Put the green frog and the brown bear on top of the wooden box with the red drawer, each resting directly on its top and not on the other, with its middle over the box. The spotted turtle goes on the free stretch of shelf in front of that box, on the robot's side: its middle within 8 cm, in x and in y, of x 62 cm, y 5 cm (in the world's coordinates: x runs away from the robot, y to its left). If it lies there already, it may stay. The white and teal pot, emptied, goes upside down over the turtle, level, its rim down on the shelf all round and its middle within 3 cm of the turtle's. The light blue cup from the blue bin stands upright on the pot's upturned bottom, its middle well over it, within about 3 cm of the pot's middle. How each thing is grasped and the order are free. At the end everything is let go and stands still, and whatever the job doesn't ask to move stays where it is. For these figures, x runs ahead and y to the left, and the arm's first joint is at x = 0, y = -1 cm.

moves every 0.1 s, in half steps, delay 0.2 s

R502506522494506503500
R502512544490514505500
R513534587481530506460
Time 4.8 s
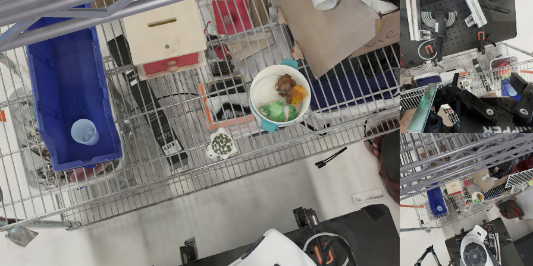C579 R507669233497600502400497496089e555585124

R523552624473546509460
R531574650468560505461
R537594663468568501472
R541606665470576497482
R547610662471580491493
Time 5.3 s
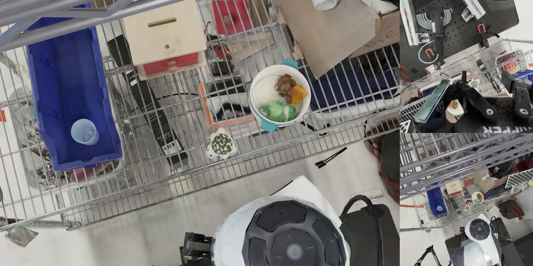C579 R513679250494600493403495522054e549579143

R556610659476586486500
R564608658478588482500
R568606656482588478500
R570606654484588478500
R564610656488586477500
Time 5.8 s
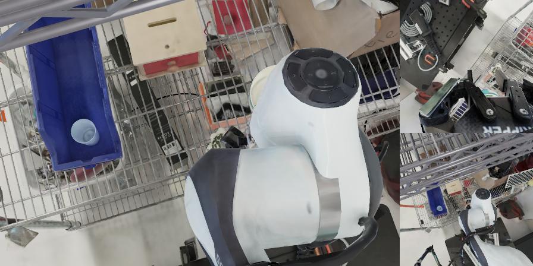C579 R524699275493598481428508569047e545578182

R562612657490584477500
R556618657490580477500
R550622656492576477500
R541626649492574479500
R532630637492572479500
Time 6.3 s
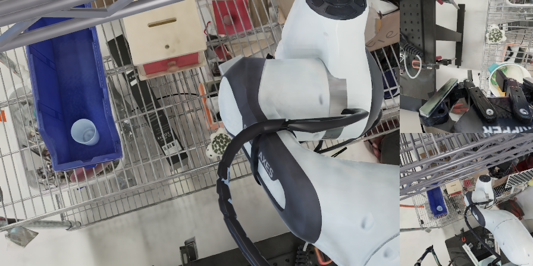C579 R535720300494597478474520594047e545592211

R520608600494558481500
R509586567494546484500
R500546540495530490500
R495514527498518496500
R494494517498512498500
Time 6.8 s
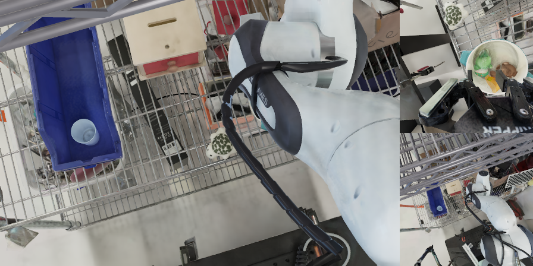C579 R540741316497597476508524597047e545610229

R495486511498508500500
R496486504498506500500
R496490502498506500500
R498492500
R498496500
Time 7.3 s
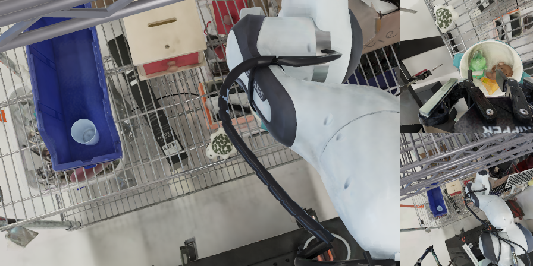C579 R540741318497597477512524596047e544612231

hold
hold
hold
hold
R500508504
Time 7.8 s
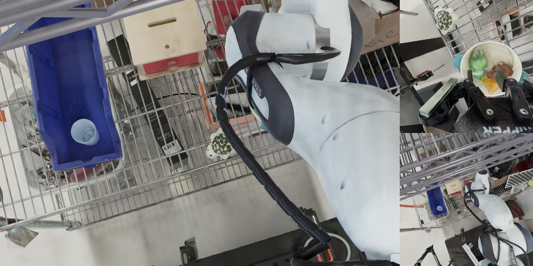C579 R540740318496597476513524596047e543613232

R501516508
R500534504500498500500
R500552500500496500500
R500566498
R500574498502494500500
R500572498504492502500
R500568498504492502500
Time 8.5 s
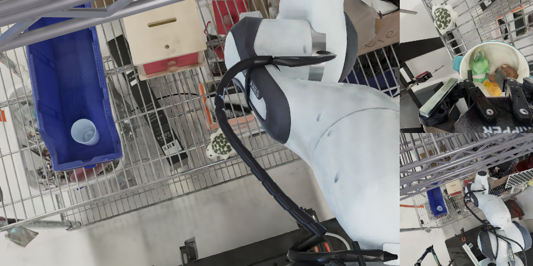C579 R540748316497596474513526596047e543616234

R500558500504492502500
R500548498504492502500
R500536496504492502500
R499526494506492503500
R500514496506492503500
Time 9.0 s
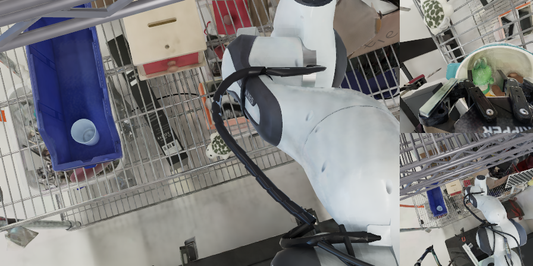C579 R540759314498596473513527595047e542621236

R500508496504492504500
R500504496504492504460
R500502496504494504460
R500504496504494504460
R500504496504494504467
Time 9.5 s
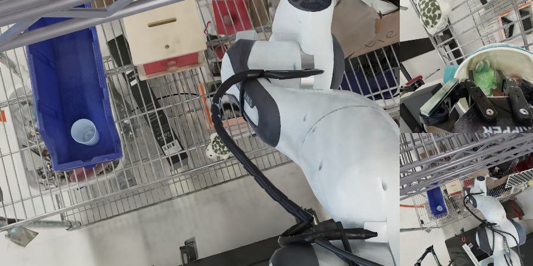C579 R540760314498597474513526596033e542622237

R499502494504494502471
R499502494502496502471
R499502494502498502471
R497500494
R497500494
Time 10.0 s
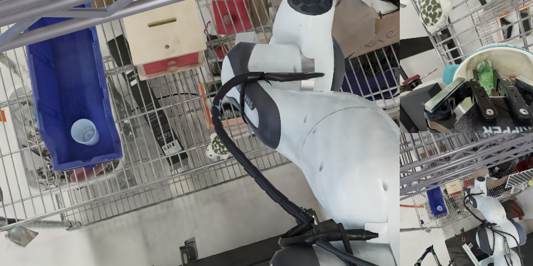C579 R540761314498597476510524597030e542621236

R497500494
R498500496
hold
hold
hold
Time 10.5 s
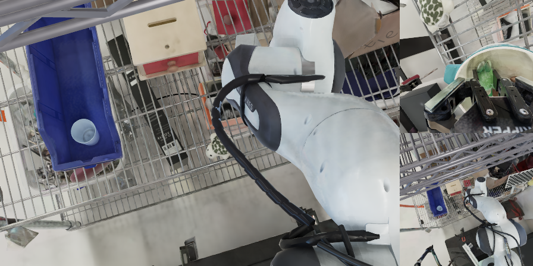C579 R540761314497597476510524597030e542620236

R499492494
R499486490
R502458496
R505428506
R500390516502492500490
R494362523504484502490
R463354534510458503490
R436360541514438503490
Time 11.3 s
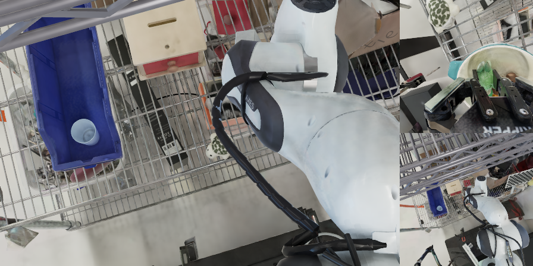C579 R539751315497597477507523597030e542616233

R402384548520418500490
R381408556524408500490
R368432566526404499490
R365446580528402499490
R365458592530402499490
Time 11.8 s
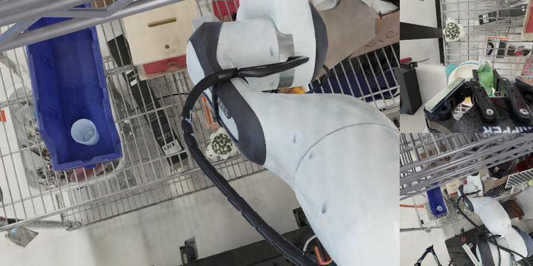C579 R518731323499599489459510591030e538608227

R364464602530402499490
R357480613530404499490
R350494624528406497490
R363516616524412496490
R378534607521416494490
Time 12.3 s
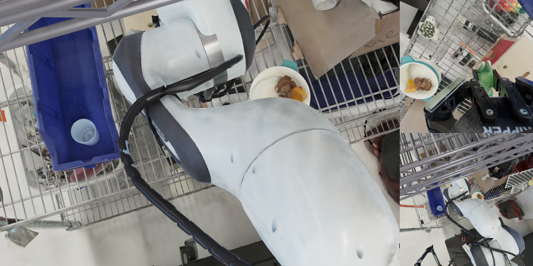C579 R489724335497600505413495549030e531612229

R420548585515438492490
R457554567511458493490
R487542550509478493490
R504528536507490493490
R507510531508494495490
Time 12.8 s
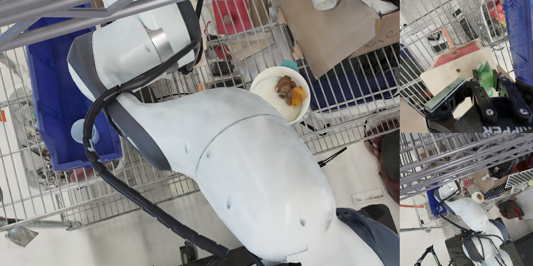C579 R472732343494599509401493512030e525624234

R507500529508496495490
R507500527508498495518
R507500527508500495518
R507500527508500495518
R507500525506500495511
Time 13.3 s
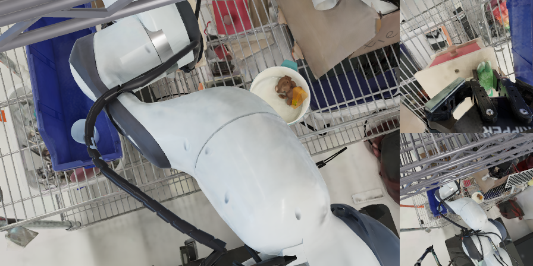C579 R472733344495599510401494510036e525627235

R504500520
R503498512
R501498506
hold
R502498496
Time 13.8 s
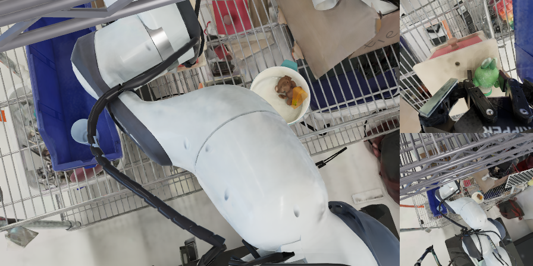C579 R473733347496599513401495509048e525629236

R501498494
R501498494
R501498494
R501498494
R502498496
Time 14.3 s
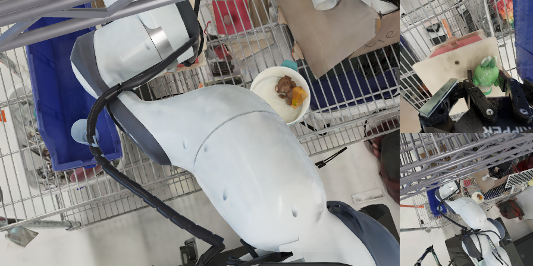C579 R473733347496599513401495509048e524629236

R502496498
R502496498
R502496498
hold
hold
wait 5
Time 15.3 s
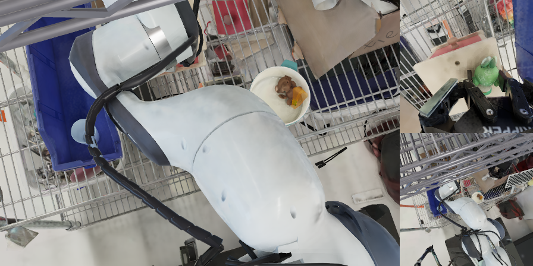C579 R473733347497599513401495510048e524628236

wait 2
R503488490
R506476481
R513448467
R520426456498498502500
R539430430496492502479
R555444408494488505479
R574482380492480505482
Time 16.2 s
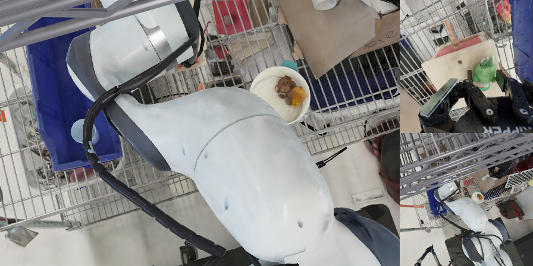C579 R475725344498599513400497509045e527620232

R585514363491474507492
R590546354491468507500
R588564352491466507500
R584576357492466505500
R578580361492466505500
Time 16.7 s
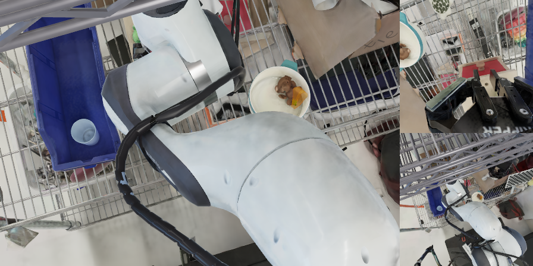C579 R492728323499600506400499497026e535605225

R569580370494468503500
R562578381496468500500
R547560407498474500500
R533544430500478500500
R514518464504484502500
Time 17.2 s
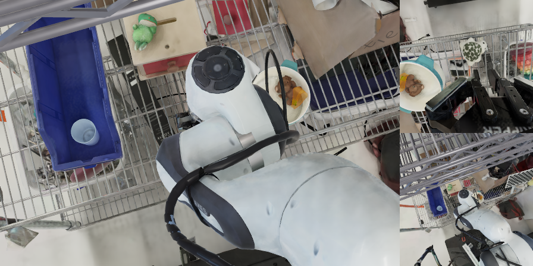C579 R508746298500600498402500482026e541599221

R501500490506486501500
R495490507506490503500
R491488515506490503500
R492490517506492503500
R491492515506492503500
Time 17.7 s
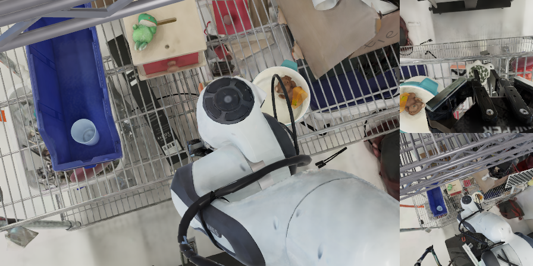C579 R511749291502600497402501478026e542598220

R493494511504494504500
R495498507
R496498502
hold
hold
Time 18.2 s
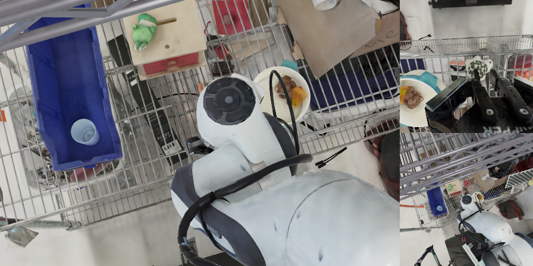C579 R510748293500600500403500475026e542598220

hold
R502504496
R505508491500498500500
R515518470
R523528451500494500500
R527538449
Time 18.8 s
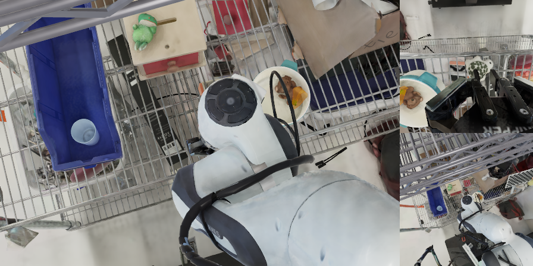C579 R511749292500600500403500474026e542598220

R528544455
R521544474
R511548491
R502544504
R499538512
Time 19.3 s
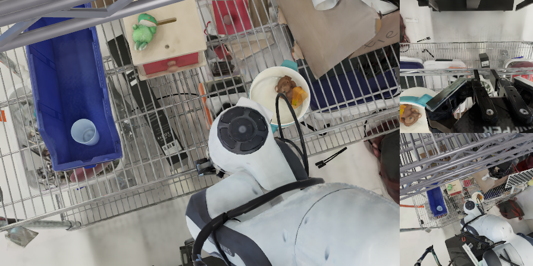C579 R514755284499600499404499471026e543599220

R492530525
R490522541
R485518554
R484518560
R484518560
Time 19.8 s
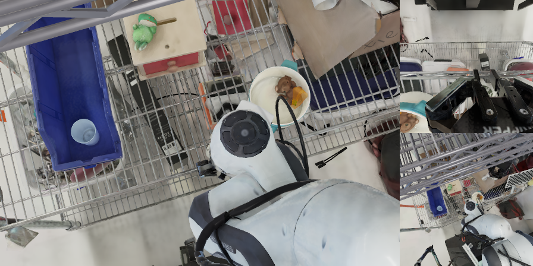C579 R514758286498600500404498471026e543601223

R484520560
R484520560
R482520556
R483520546
R484522538
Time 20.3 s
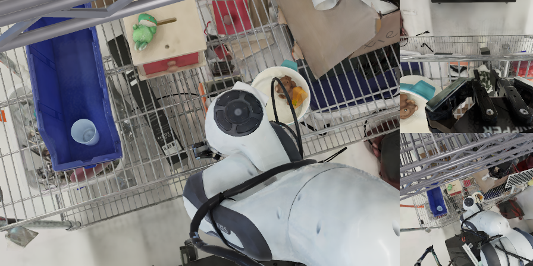C579 R512757295499600502404500471026e543604225

R484520524494500499500
R487520515494500499500
R489518511494500499500
R489518507
R491516507
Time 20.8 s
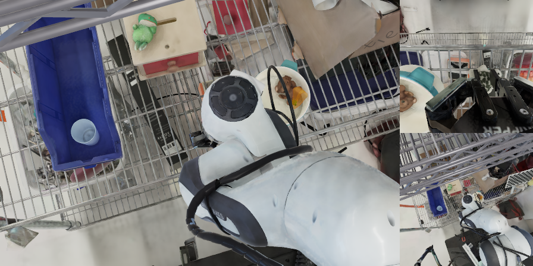C579 R511758299499600502404500471026e542606227

R491516507
R491514507
R492512505
R496508502
R500506500
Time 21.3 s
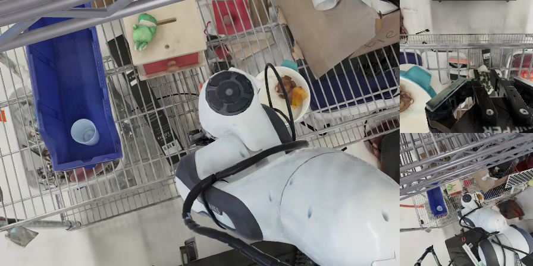C579 R510759300500600500404500471026e542608228

R504504500
R504504498
R504504498
R507496489
R508486483
R516462484504504496500
R527438487505506493500
R549406511509520489512
R566380534513532485512
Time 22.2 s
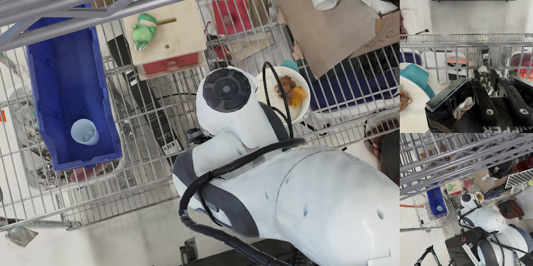C579 R510759300500600500404500471026e541607227

R588374559509550487510
R600382576503562490500
R614412593498574498500
R621442606496580504500
R617476603497584510500
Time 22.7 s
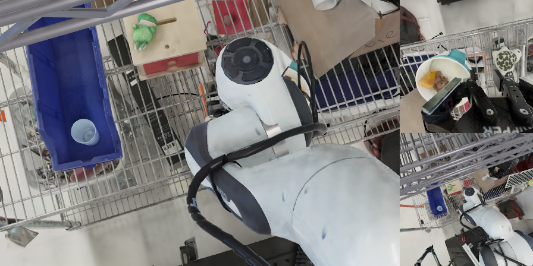C579 R526741312507600501400507498038e542602223

R609504600499586512500
R575522569503572510500
R544528542503558508500
R516518520502538504500
R503502512502524502500
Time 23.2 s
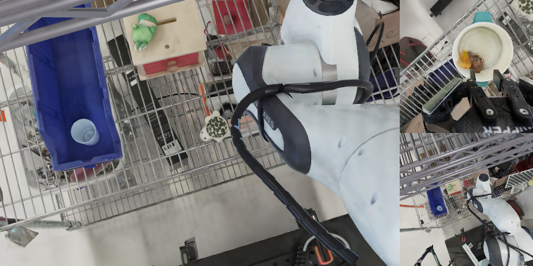C579 R545741326501600498409502543038e548607228

R501490510504514502500
R501484510504510500500
R501484508504510500500
R503486506504508500500
R502488504504506500500
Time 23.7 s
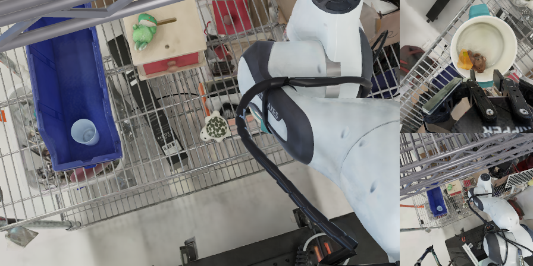C579 R545743327500600498413501549038e548610230

R502490502
R502490498
R502492496
R501494494
R501498492
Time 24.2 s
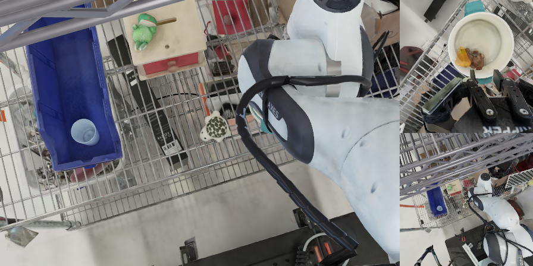C579 R545741329500600500414500552038e548610230

R503500492
R503502492
R504502496
hold
hold
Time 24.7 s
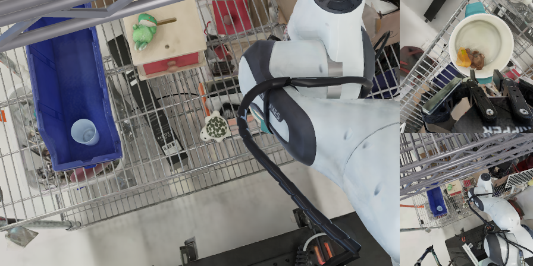C579 R546741328500600500414500551038e549609229

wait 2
R499506506
R499512512
R499530512500498500500
R499548510
R499566510500496500500
R499576510500494500500
R499576510500494500500
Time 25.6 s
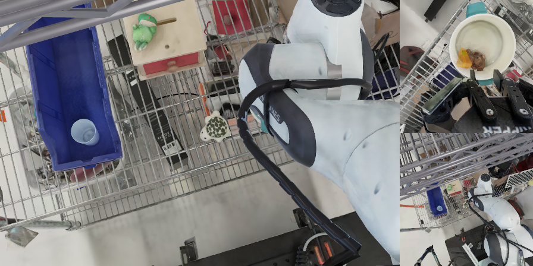C579 R546744327500600500414500551038e549610230

R499572512500494500500
R500562516
R500554518
R502542516
R501534512
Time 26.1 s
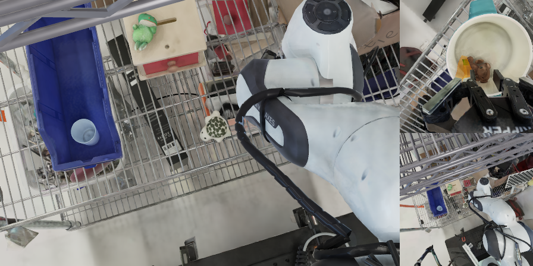C579 R545755326500600499413500550038e549615233

R501524512
R501518514
R503516514500496500462
R503516514500496500462
R503516514500496500465
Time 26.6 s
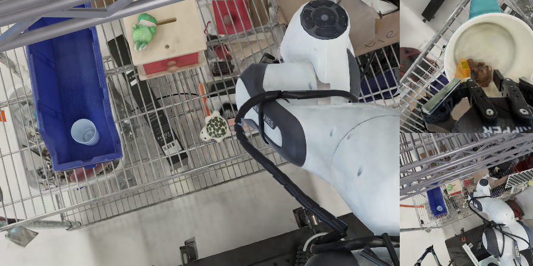C579 R545757325500600500413500550035e549617234

R503516514500496500476
R501514514500496500486
R503514512500496500489
R503514506498496500488
R502514502498498500488
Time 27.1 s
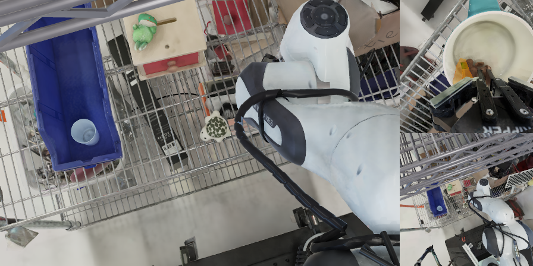C579 R545757327500600500413500549012e549617234

R502514498
R502514496
R502514496
R502514496
R501506488
R500498480
R497472474
R493444469
R484406465498492500490
R476370464500484500490
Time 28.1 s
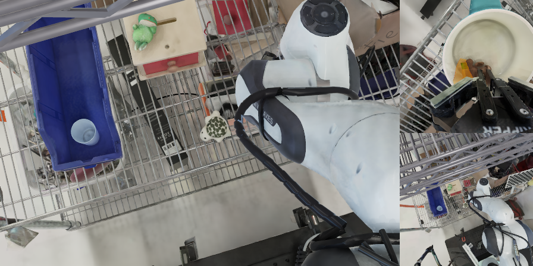C579 R545757328500600501413499549012e549616234

R447354475502464500490
R424352486506446499490
R394370501510430497490
R377392513512420495490
R366418522511416493490
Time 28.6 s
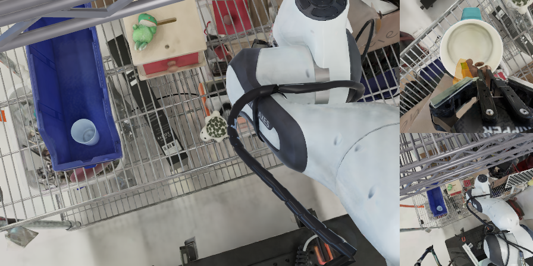C579 R535735332498600507404497526011e547608228

R361434532511416491490
R354452551509424489490
R350466568507430489490
R358494571501438490490
R368518570497444492490
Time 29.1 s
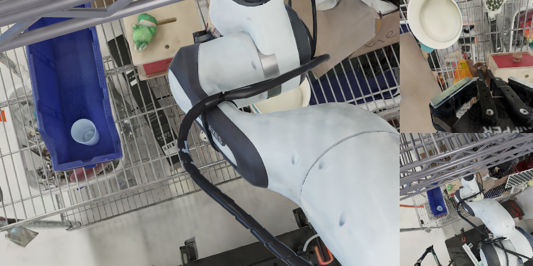C579 R507722339497599515403501475011e541607227

R409538555497458494490
R442548540498470496490
R476542521498482496490
R492526505498490496490
R496506498498496498490
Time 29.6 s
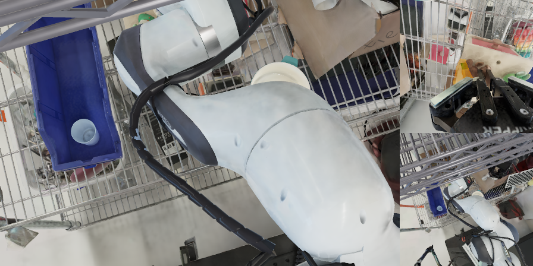C579 R490729347496599514413503451011e534618234

R495496494
R495498492498498498527
R495496492498498498527
R495496492498498498527
R495496492498498498517
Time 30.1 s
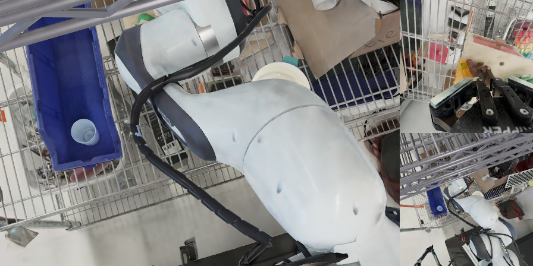C579 R490730348496599514414504450021e534621235

R495496494498498498507
R498494496
R498494498
R500496500
hold
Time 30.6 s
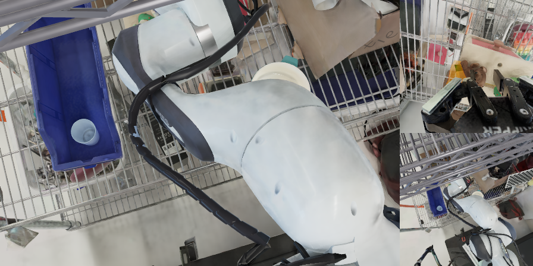C579 R489730347497599513414504449038e534621235

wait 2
R505486491
R506472483
R513446471503498494500
R522422456507494487500
R541430429515488470482
R559444408522484458482
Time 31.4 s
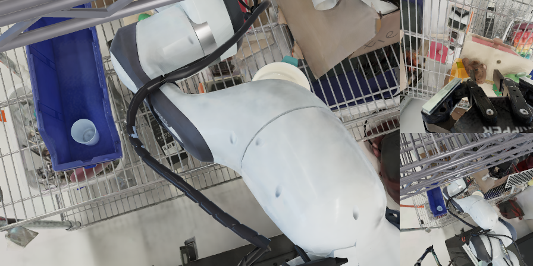C579 R490725347498599515415506448038e533617232

R578480379529486449485
R588510358533488446500
R597540347533488448500
R599556343534488454500
R597568347532484463500
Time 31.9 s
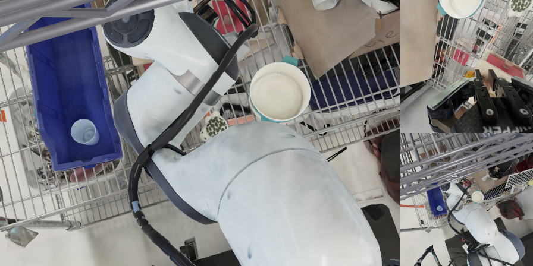C579 R502721333529590533431544442020e528603221

R592572352531482469500
R586578355528480475500
R582582359526478479500
R574588374528472481500
R569596388530468481500
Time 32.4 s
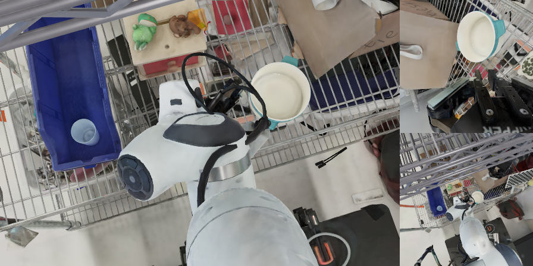C579 R521735311546569556457573446020e519598213

R551588412527472485500
R535580428521478490500
R517552452512486497500
R507532467506494501500
R504516476
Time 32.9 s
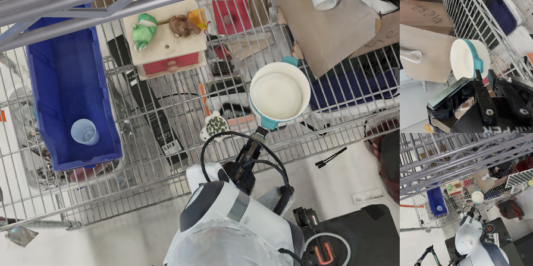C579 R531749298542551575477586454020e512603213

R504508478
R506508477497502506500
R506510475497502506500
R506510477496502504500
R504508479
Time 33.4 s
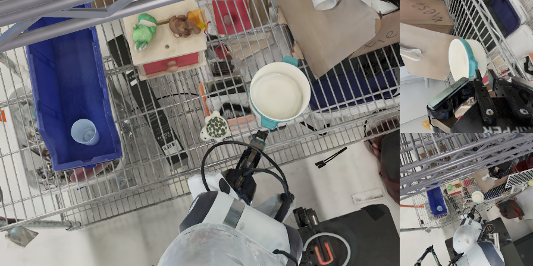C579 R531750297541550576478587455020e509605214

R501504486
R497500492
R496498498
R496496500
R498496500
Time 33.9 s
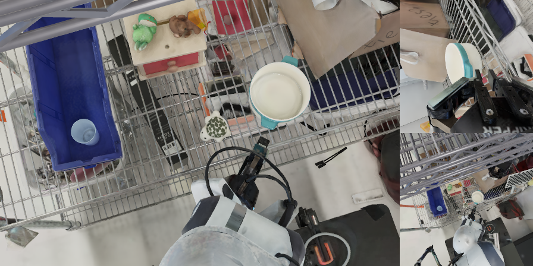C579 R532751295541551575476586454020e509605214

hold
hold
hold
hold
hold
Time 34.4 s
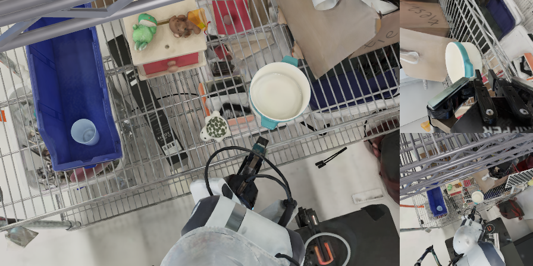C579 R531751295541552575476586454020e510604214

R503500506
R505500512
R513500525
R518500538
R521500548
R521504552
R519508544
R514512537
R509516525
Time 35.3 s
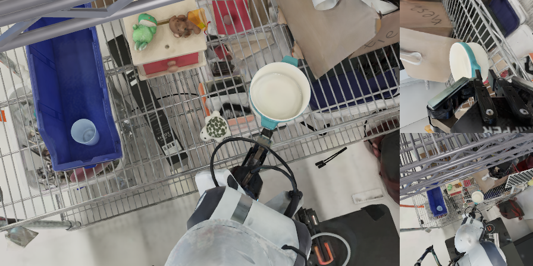C579 R534749300540551576475586455020e511604214

R506516519
R506518516
R506518516
R506518516
R506518516
R505516514
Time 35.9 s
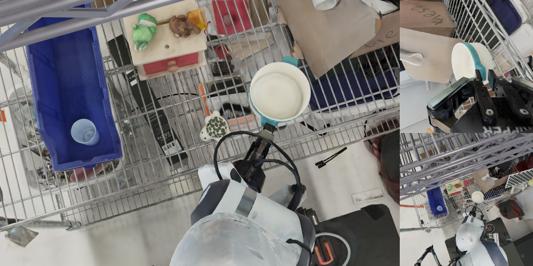C579 R535749302540551576475586455020e512605215

R503514510
R500508504
R496504500
R496500498
R496496498
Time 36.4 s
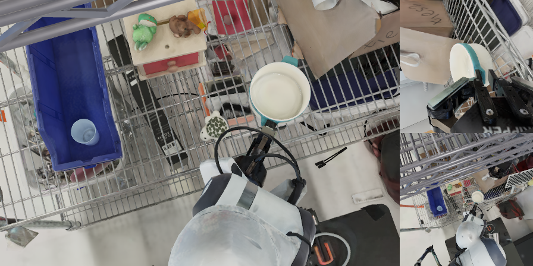C579 R536751304541552575477586454020e512607217

R498496498
R498496500
R498496504
R501498508
R503498508
R503498508
R502500504
hold
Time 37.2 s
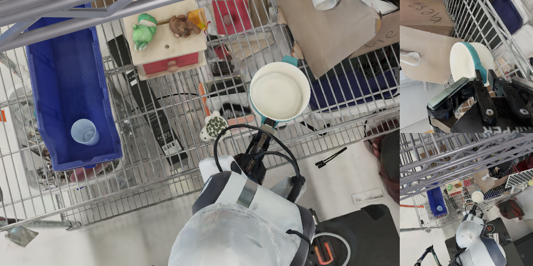C579 R536751305541552575476586454020e512607217

R502500500500500500480
R502500500500500500480
R502500500500500500483
R502502498500500502486
R500502498500500502486
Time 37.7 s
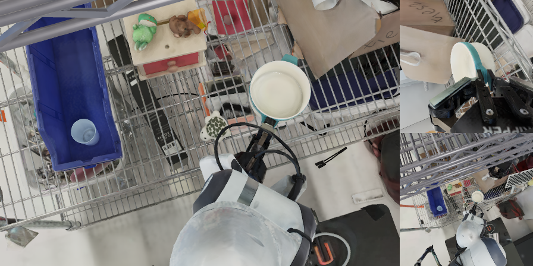C579 R536750305541551576477586454014e512607218

R500502498500500502486
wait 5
R499492490
R501482486
R500450482
R498420480
R498384476496508502490
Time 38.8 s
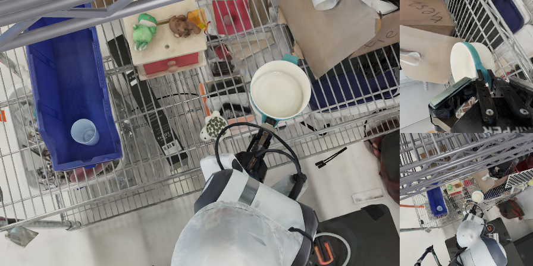C579 R536750305540552576477586454014e514605216

R499358470490514503490
R501344454479528510487
R502338438470538519489
R500344422463542534491
R497352412460542546492
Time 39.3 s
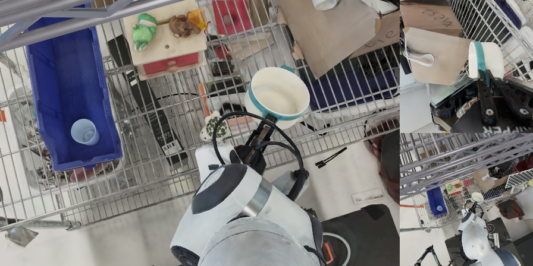C579 R534731303546559566467581451008e523592205

R499372408459540556492
R499390408460538562492
R495416414463534568492
R488436423465532572492
R484460441467530574492
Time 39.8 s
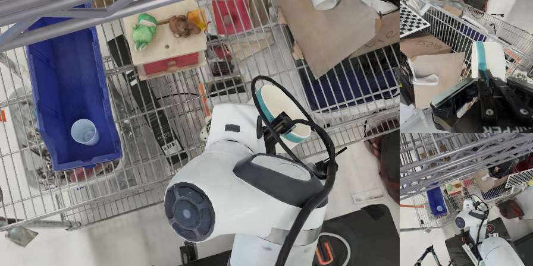C579 R532708292535586536429550450008e541579186

R478476458469528573492
R473496477471526573492
R469508487471524573492
R464522500471522571492
R459530512471522571492
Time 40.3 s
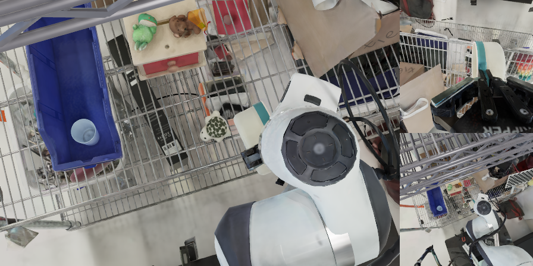C579 R531703286495599516407501463008e548577179

R455548533469520575492
R455562549470520579492
R457584571470520585492
R461602590471520589492
R462620600475516591492
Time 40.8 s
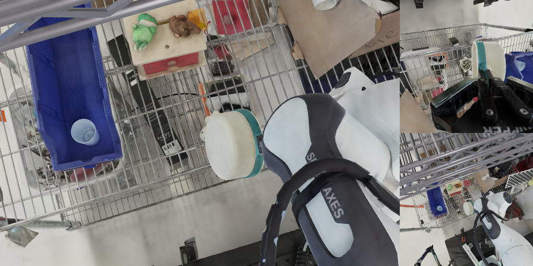C579 R525710288448585502415449484008e544583195

R460634605481514592492
R462618582490508575492
R466594560496504561492
R470548543500500538492
R471506535502498522492
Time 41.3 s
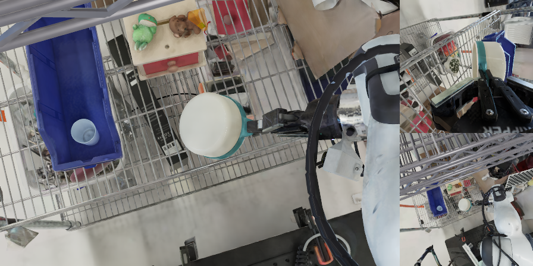C579 R523733299413549501451413502008e544605226

R473480531505498512492
R472468525505500510492
R474470519505500508492
R477474512503502508492
R483480508503500506492
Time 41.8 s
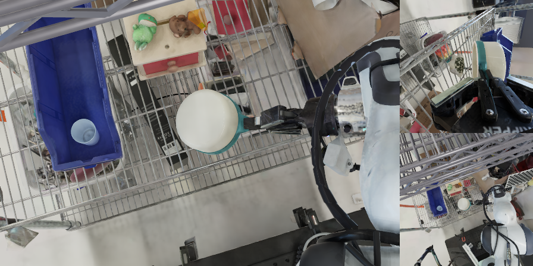C579 R521736302410543500457410501008e547615233

R488488503
R494492501
hold
hold
R504500498
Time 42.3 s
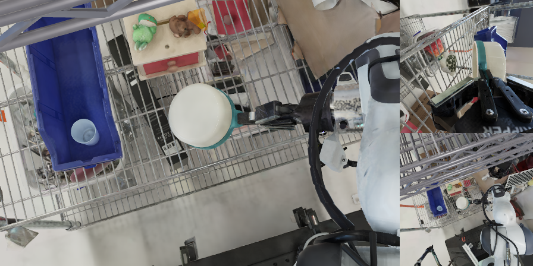C579 R519734304408540501460408500008e546615233

hold
hold
hold
hold
hold
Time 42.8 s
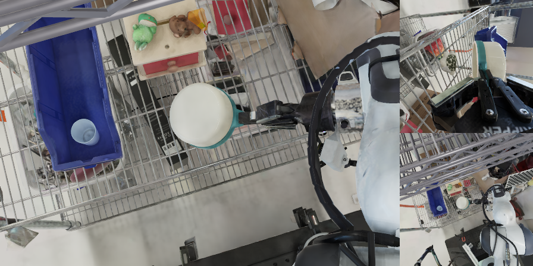C579 R519734304409540501460409500008e546616233

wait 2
R500508504
R501514510
R505532512
R507548511
R507564511
R507572513
R510572517
R512566519
R516560520
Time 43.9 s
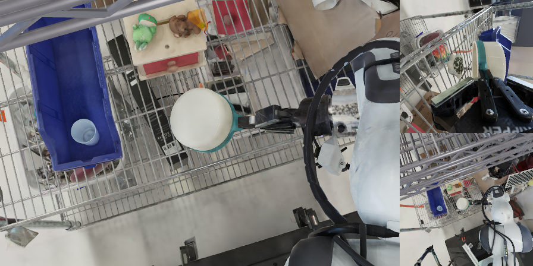C579 R519741302409541501459409502008e546619235

R518554520
R518548520
R518550518
R518550516
R518552514
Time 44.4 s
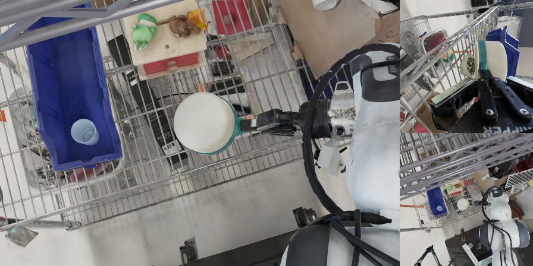C579 R521748303409541501459409501008e547625238

R517550508
R517548504
R517544504500500498514
R515542505500500496510
R515538507500500496510
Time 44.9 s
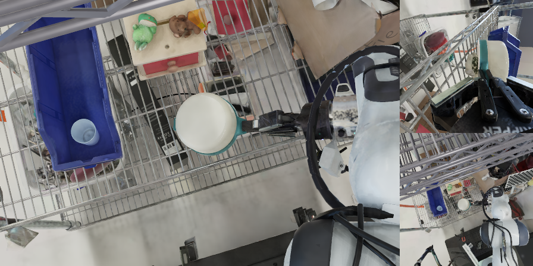C579 R522750303408539501461408501008e548627239

R511532507
R509526511
R507522511
R505518510
R503514506
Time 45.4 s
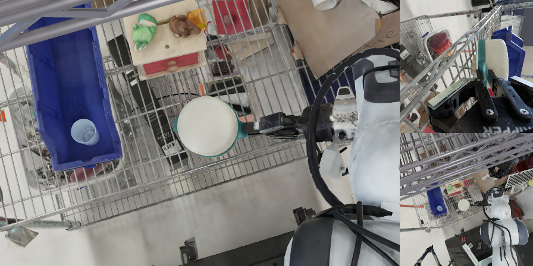C579 R523753303409541501459409502018e549629240

R502508502
hold
R500500496
R500498496
R500496496
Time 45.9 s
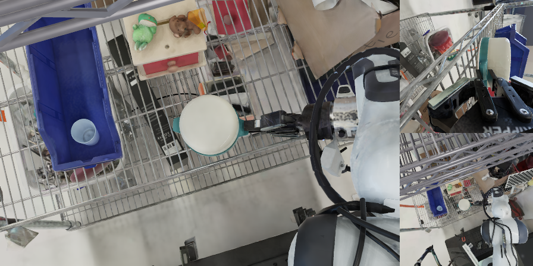C579 R524755304409540502460409501018e550631240

R500496496
R498496496
R498496498
R498496498
R498496498
R500496498
R500496498
R500496498
R500496498
R500496498
R500496498
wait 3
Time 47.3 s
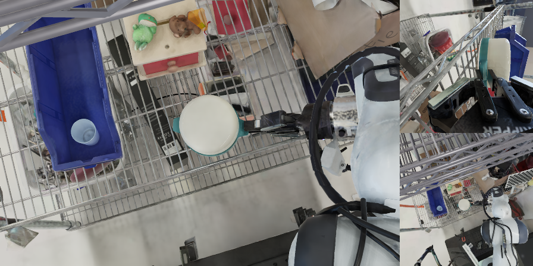C579 R524755304409541501459409501018e550631240

hold
hold
hold
hold
hold
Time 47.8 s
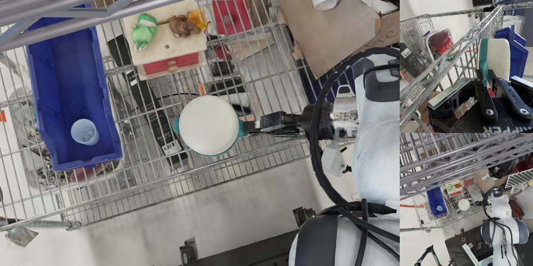C579 R524755303409541501459409501018e550630240

R502502500
R506502499
R514502501
R522500500
R532492495
R539482490502500500500
R534450480516504496500
R525418471531508491500
R499386448548508481508
R473360430559510470508
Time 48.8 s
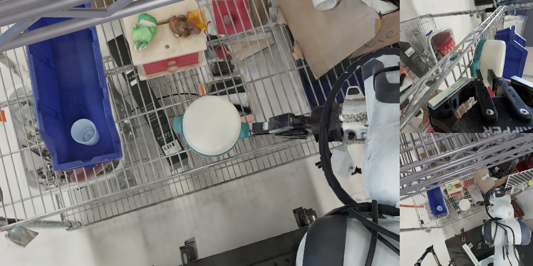C579 R529752302410543503457410497018e550623236

R441346414556506462506
R417340400550502457500
R401340399542494456500
R398342406536490454500
R393348420529484453500
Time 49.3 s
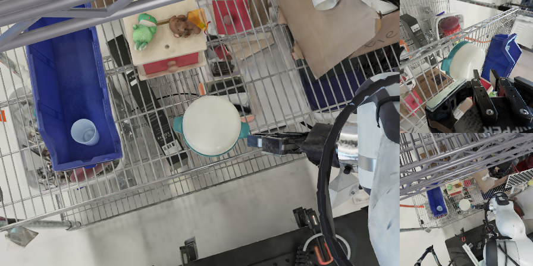C579 R521729290422560518437428471026e545595213

R392354431523478449500
R385366453515474448500
R379376474511470449500
R369402501505464447500
R364428522501460446500
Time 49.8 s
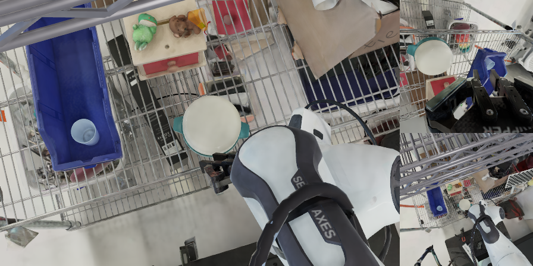C579 R498704278445582516424459449026e543577182

R353466559495452446500
R340498591488446445500
R344546610485440447500
R350584624483438449500
R362624625484434457500
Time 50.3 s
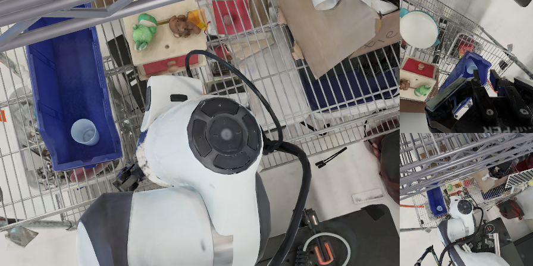C579 R471691281473596504439486422026e536580182

R372646624484432461500
R387662616485426471500
R398668609488422477500
R417672595493416487500
R432674581495412492500
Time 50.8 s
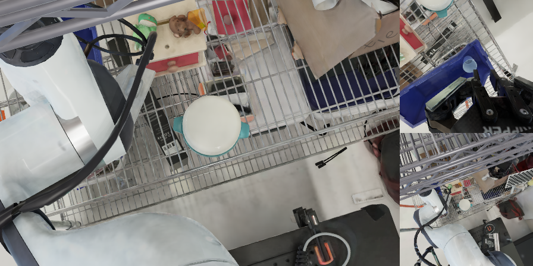C579 R448712297497600493476492403026e515598209

R457644555496426498500
R477614534496440500500
R492570525496462502500
R498538520496480502500
R500520516496490502500
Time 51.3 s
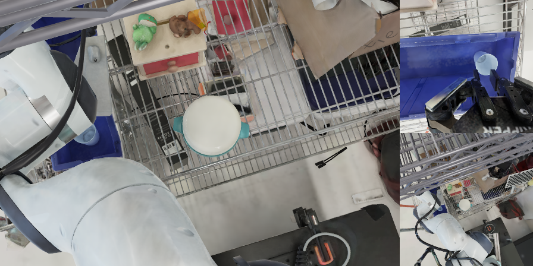C579 R440736305503600493520492402026e505619222

R501514514496494500500
R503518510
R505520508
R504522504
R502518504
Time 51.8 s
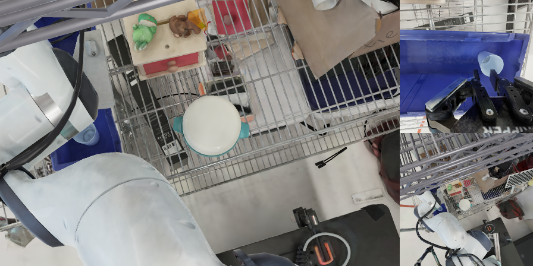C579 R440736306502600493524493403026e505621223

R500510502
hold
R498496498
R500494498
R500494496
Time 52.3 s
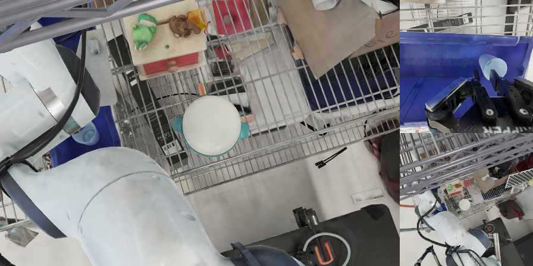C579 R440739307503600491525491404026e505624225

R502496496
R502498496
R504498496
R504498496
R504498496
R504498496
R504498496
R504498496
R504498496
R502498496
R502498498
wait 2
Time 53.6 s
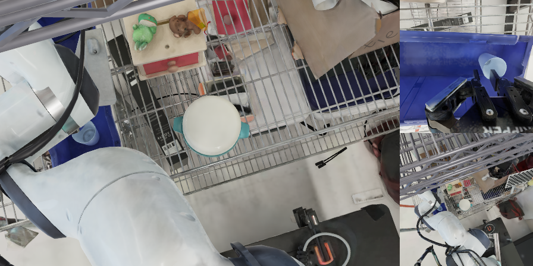C579 R440738307503600491525490404026e505624224

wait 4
R496506504
R493510509
R493524509
R493536507
R495550507
R493558507
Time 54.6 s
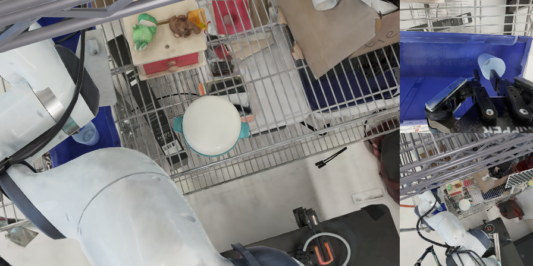C579 R440739306503599490525490404026e505624225

R491562507
R491560509
R494550505
R496540502
R496526502
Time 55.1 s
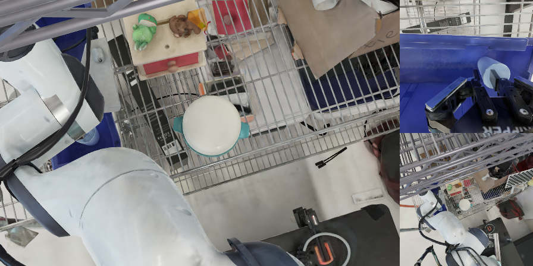C579 R441747305503599490525489404026e504627226

R494518505
R493512509504500502474
R493510509504500502474
R493510509504500502477
R495508507502500502488
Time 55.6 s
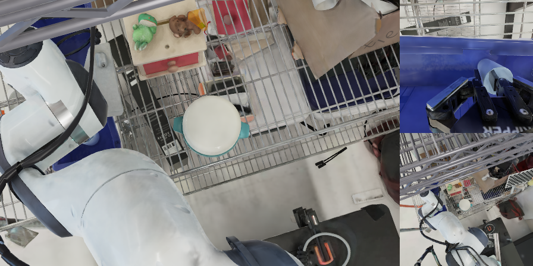C579 R441749305503599490525490404012e504628226

R495508507
R496508504
R496508504
R496506504
R496506504
R496506504
R496506504
R496506504
R498496502
R502486498
R500454500500502504496
R500420502501502506496
R504372496499504512496
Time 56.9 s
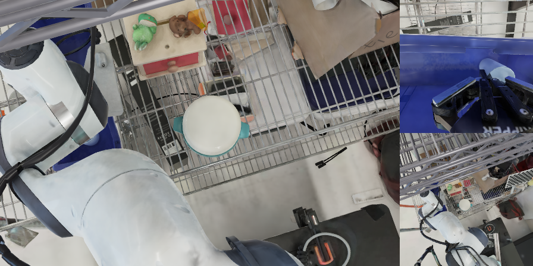C579 R441749306502600491525491403004e505626225

R509332485498506518496
R529308469492506521496
R547300451488506521496
R583322443485502516496
R613348440483500510496
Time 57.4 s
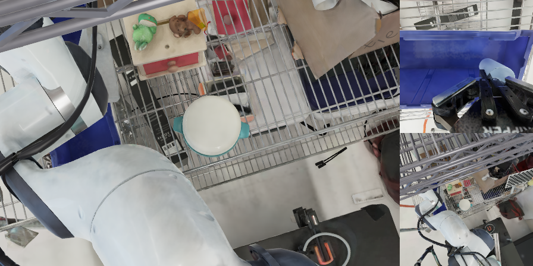C579 R439725310491599494521496402004e511616223

R640404456484496502496
R656448472486496497496
R665496481487494495496
R670526487489494493496
R672546489493494491496
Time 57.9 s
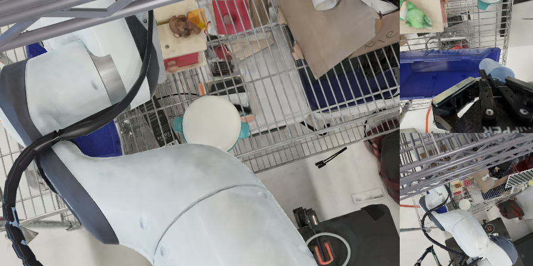C579 R462709310490599489521491403004e523601218

R670552493497492490496
R658560496503492488496
R648568497507492485496
R614568494507492487496
R582568492507492489496
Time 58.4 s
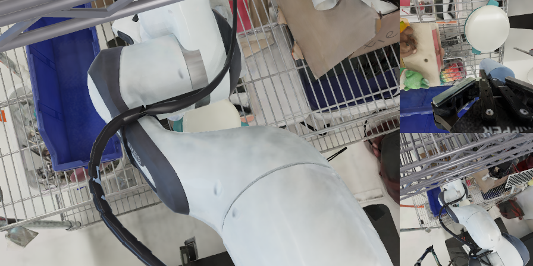C579 R491721312496599487522488403004e530601220

R547554489505494493496
R525540487504494496496
R514522482
R512508481
R512496483
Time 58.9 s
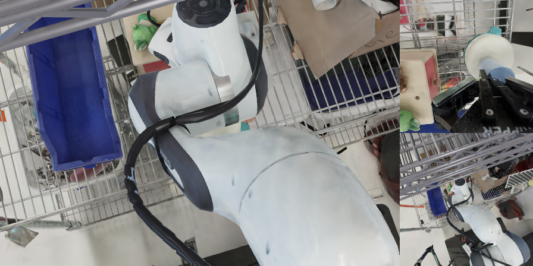C579 R503735312502600491523491403004e532603222

R511490485
R511492485
R511492485
R511492485
R511492485
R511492485
R511492485
R507492491
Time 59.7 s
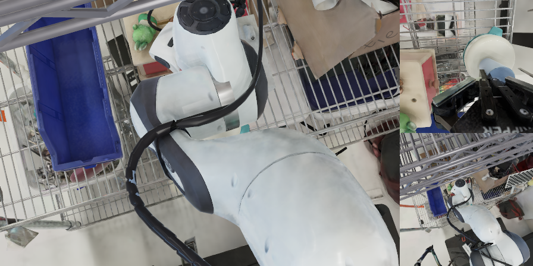C579 R503735311502600492524491403004e532603222

R504492496
R500492502
R498492504
R498496504
hold
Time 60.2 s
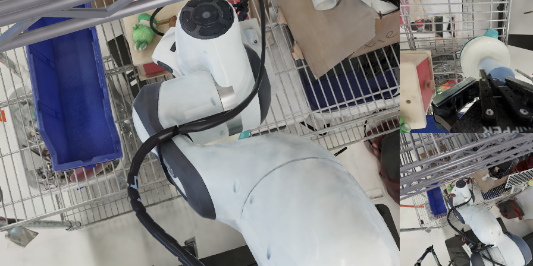C579 R504735310503600491525491404004e532601221

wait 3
R498504500
R498508500
R498508500498502500534
R498508500498502500534
R500500496498502500533
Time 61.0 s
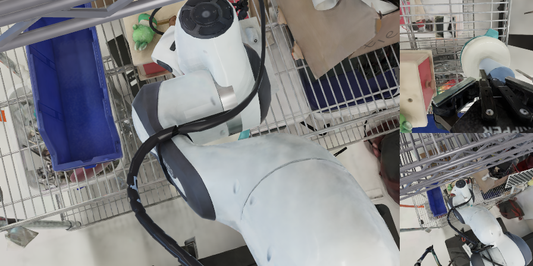C579 R504734310503600492525491404005e532601221

R501492492498502500522
R501472492498502500513
R501452494
R503424490
R503406486
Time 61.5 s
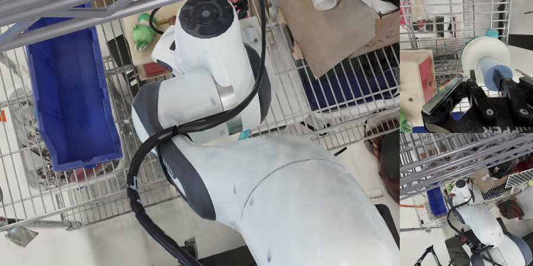C579 R504732310503600492525492404038e533600219

R507392469498502500540
R509386453498502500540
R507408451498502500540
R505428455498502502538
R501460466496502502528
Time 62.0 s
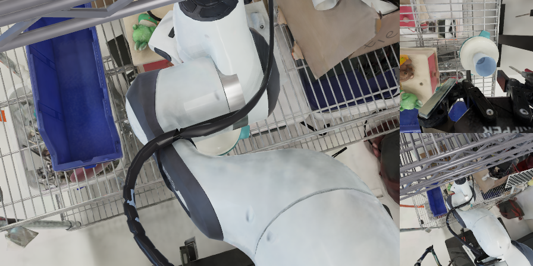C579 R506714308503600493525492403061e534593212

R497484474496502502518
R496498482496502502508
R495504486
R493502489
R493500493
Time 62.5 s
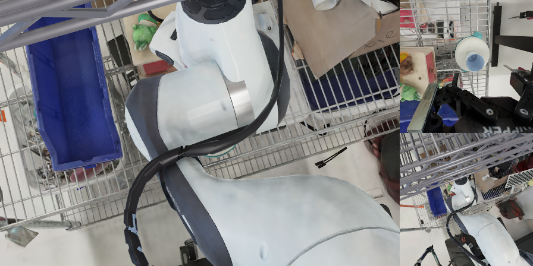C579 R507709305504600493525492403089e536589207

R493498495
R493498495
R498498496
hold
hold
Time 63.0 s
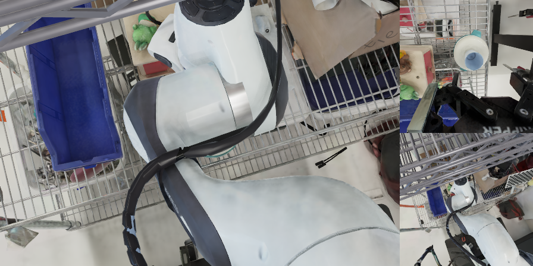C579 R506710304503600492525492403089e536589207

hold
hold
hold
hold
hold
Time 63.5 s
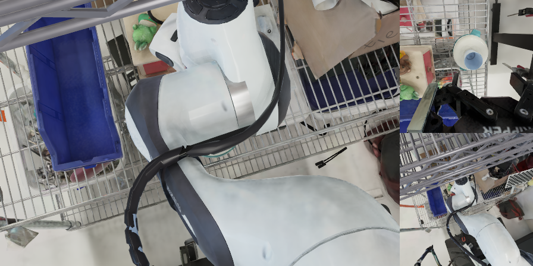C579 R506709304502600492524491403089e536588207

hold
hold
hold
hold
hold
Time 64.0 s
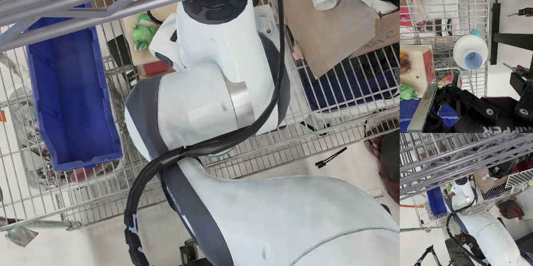C579 R506709304502600492524491403089e536588207

hold
hold
hold
hold
hold
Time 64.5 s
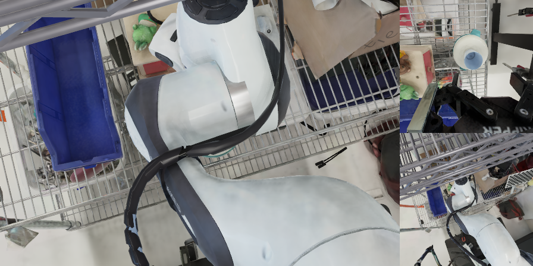C579 R506709304502600492524491403089e536588207

done
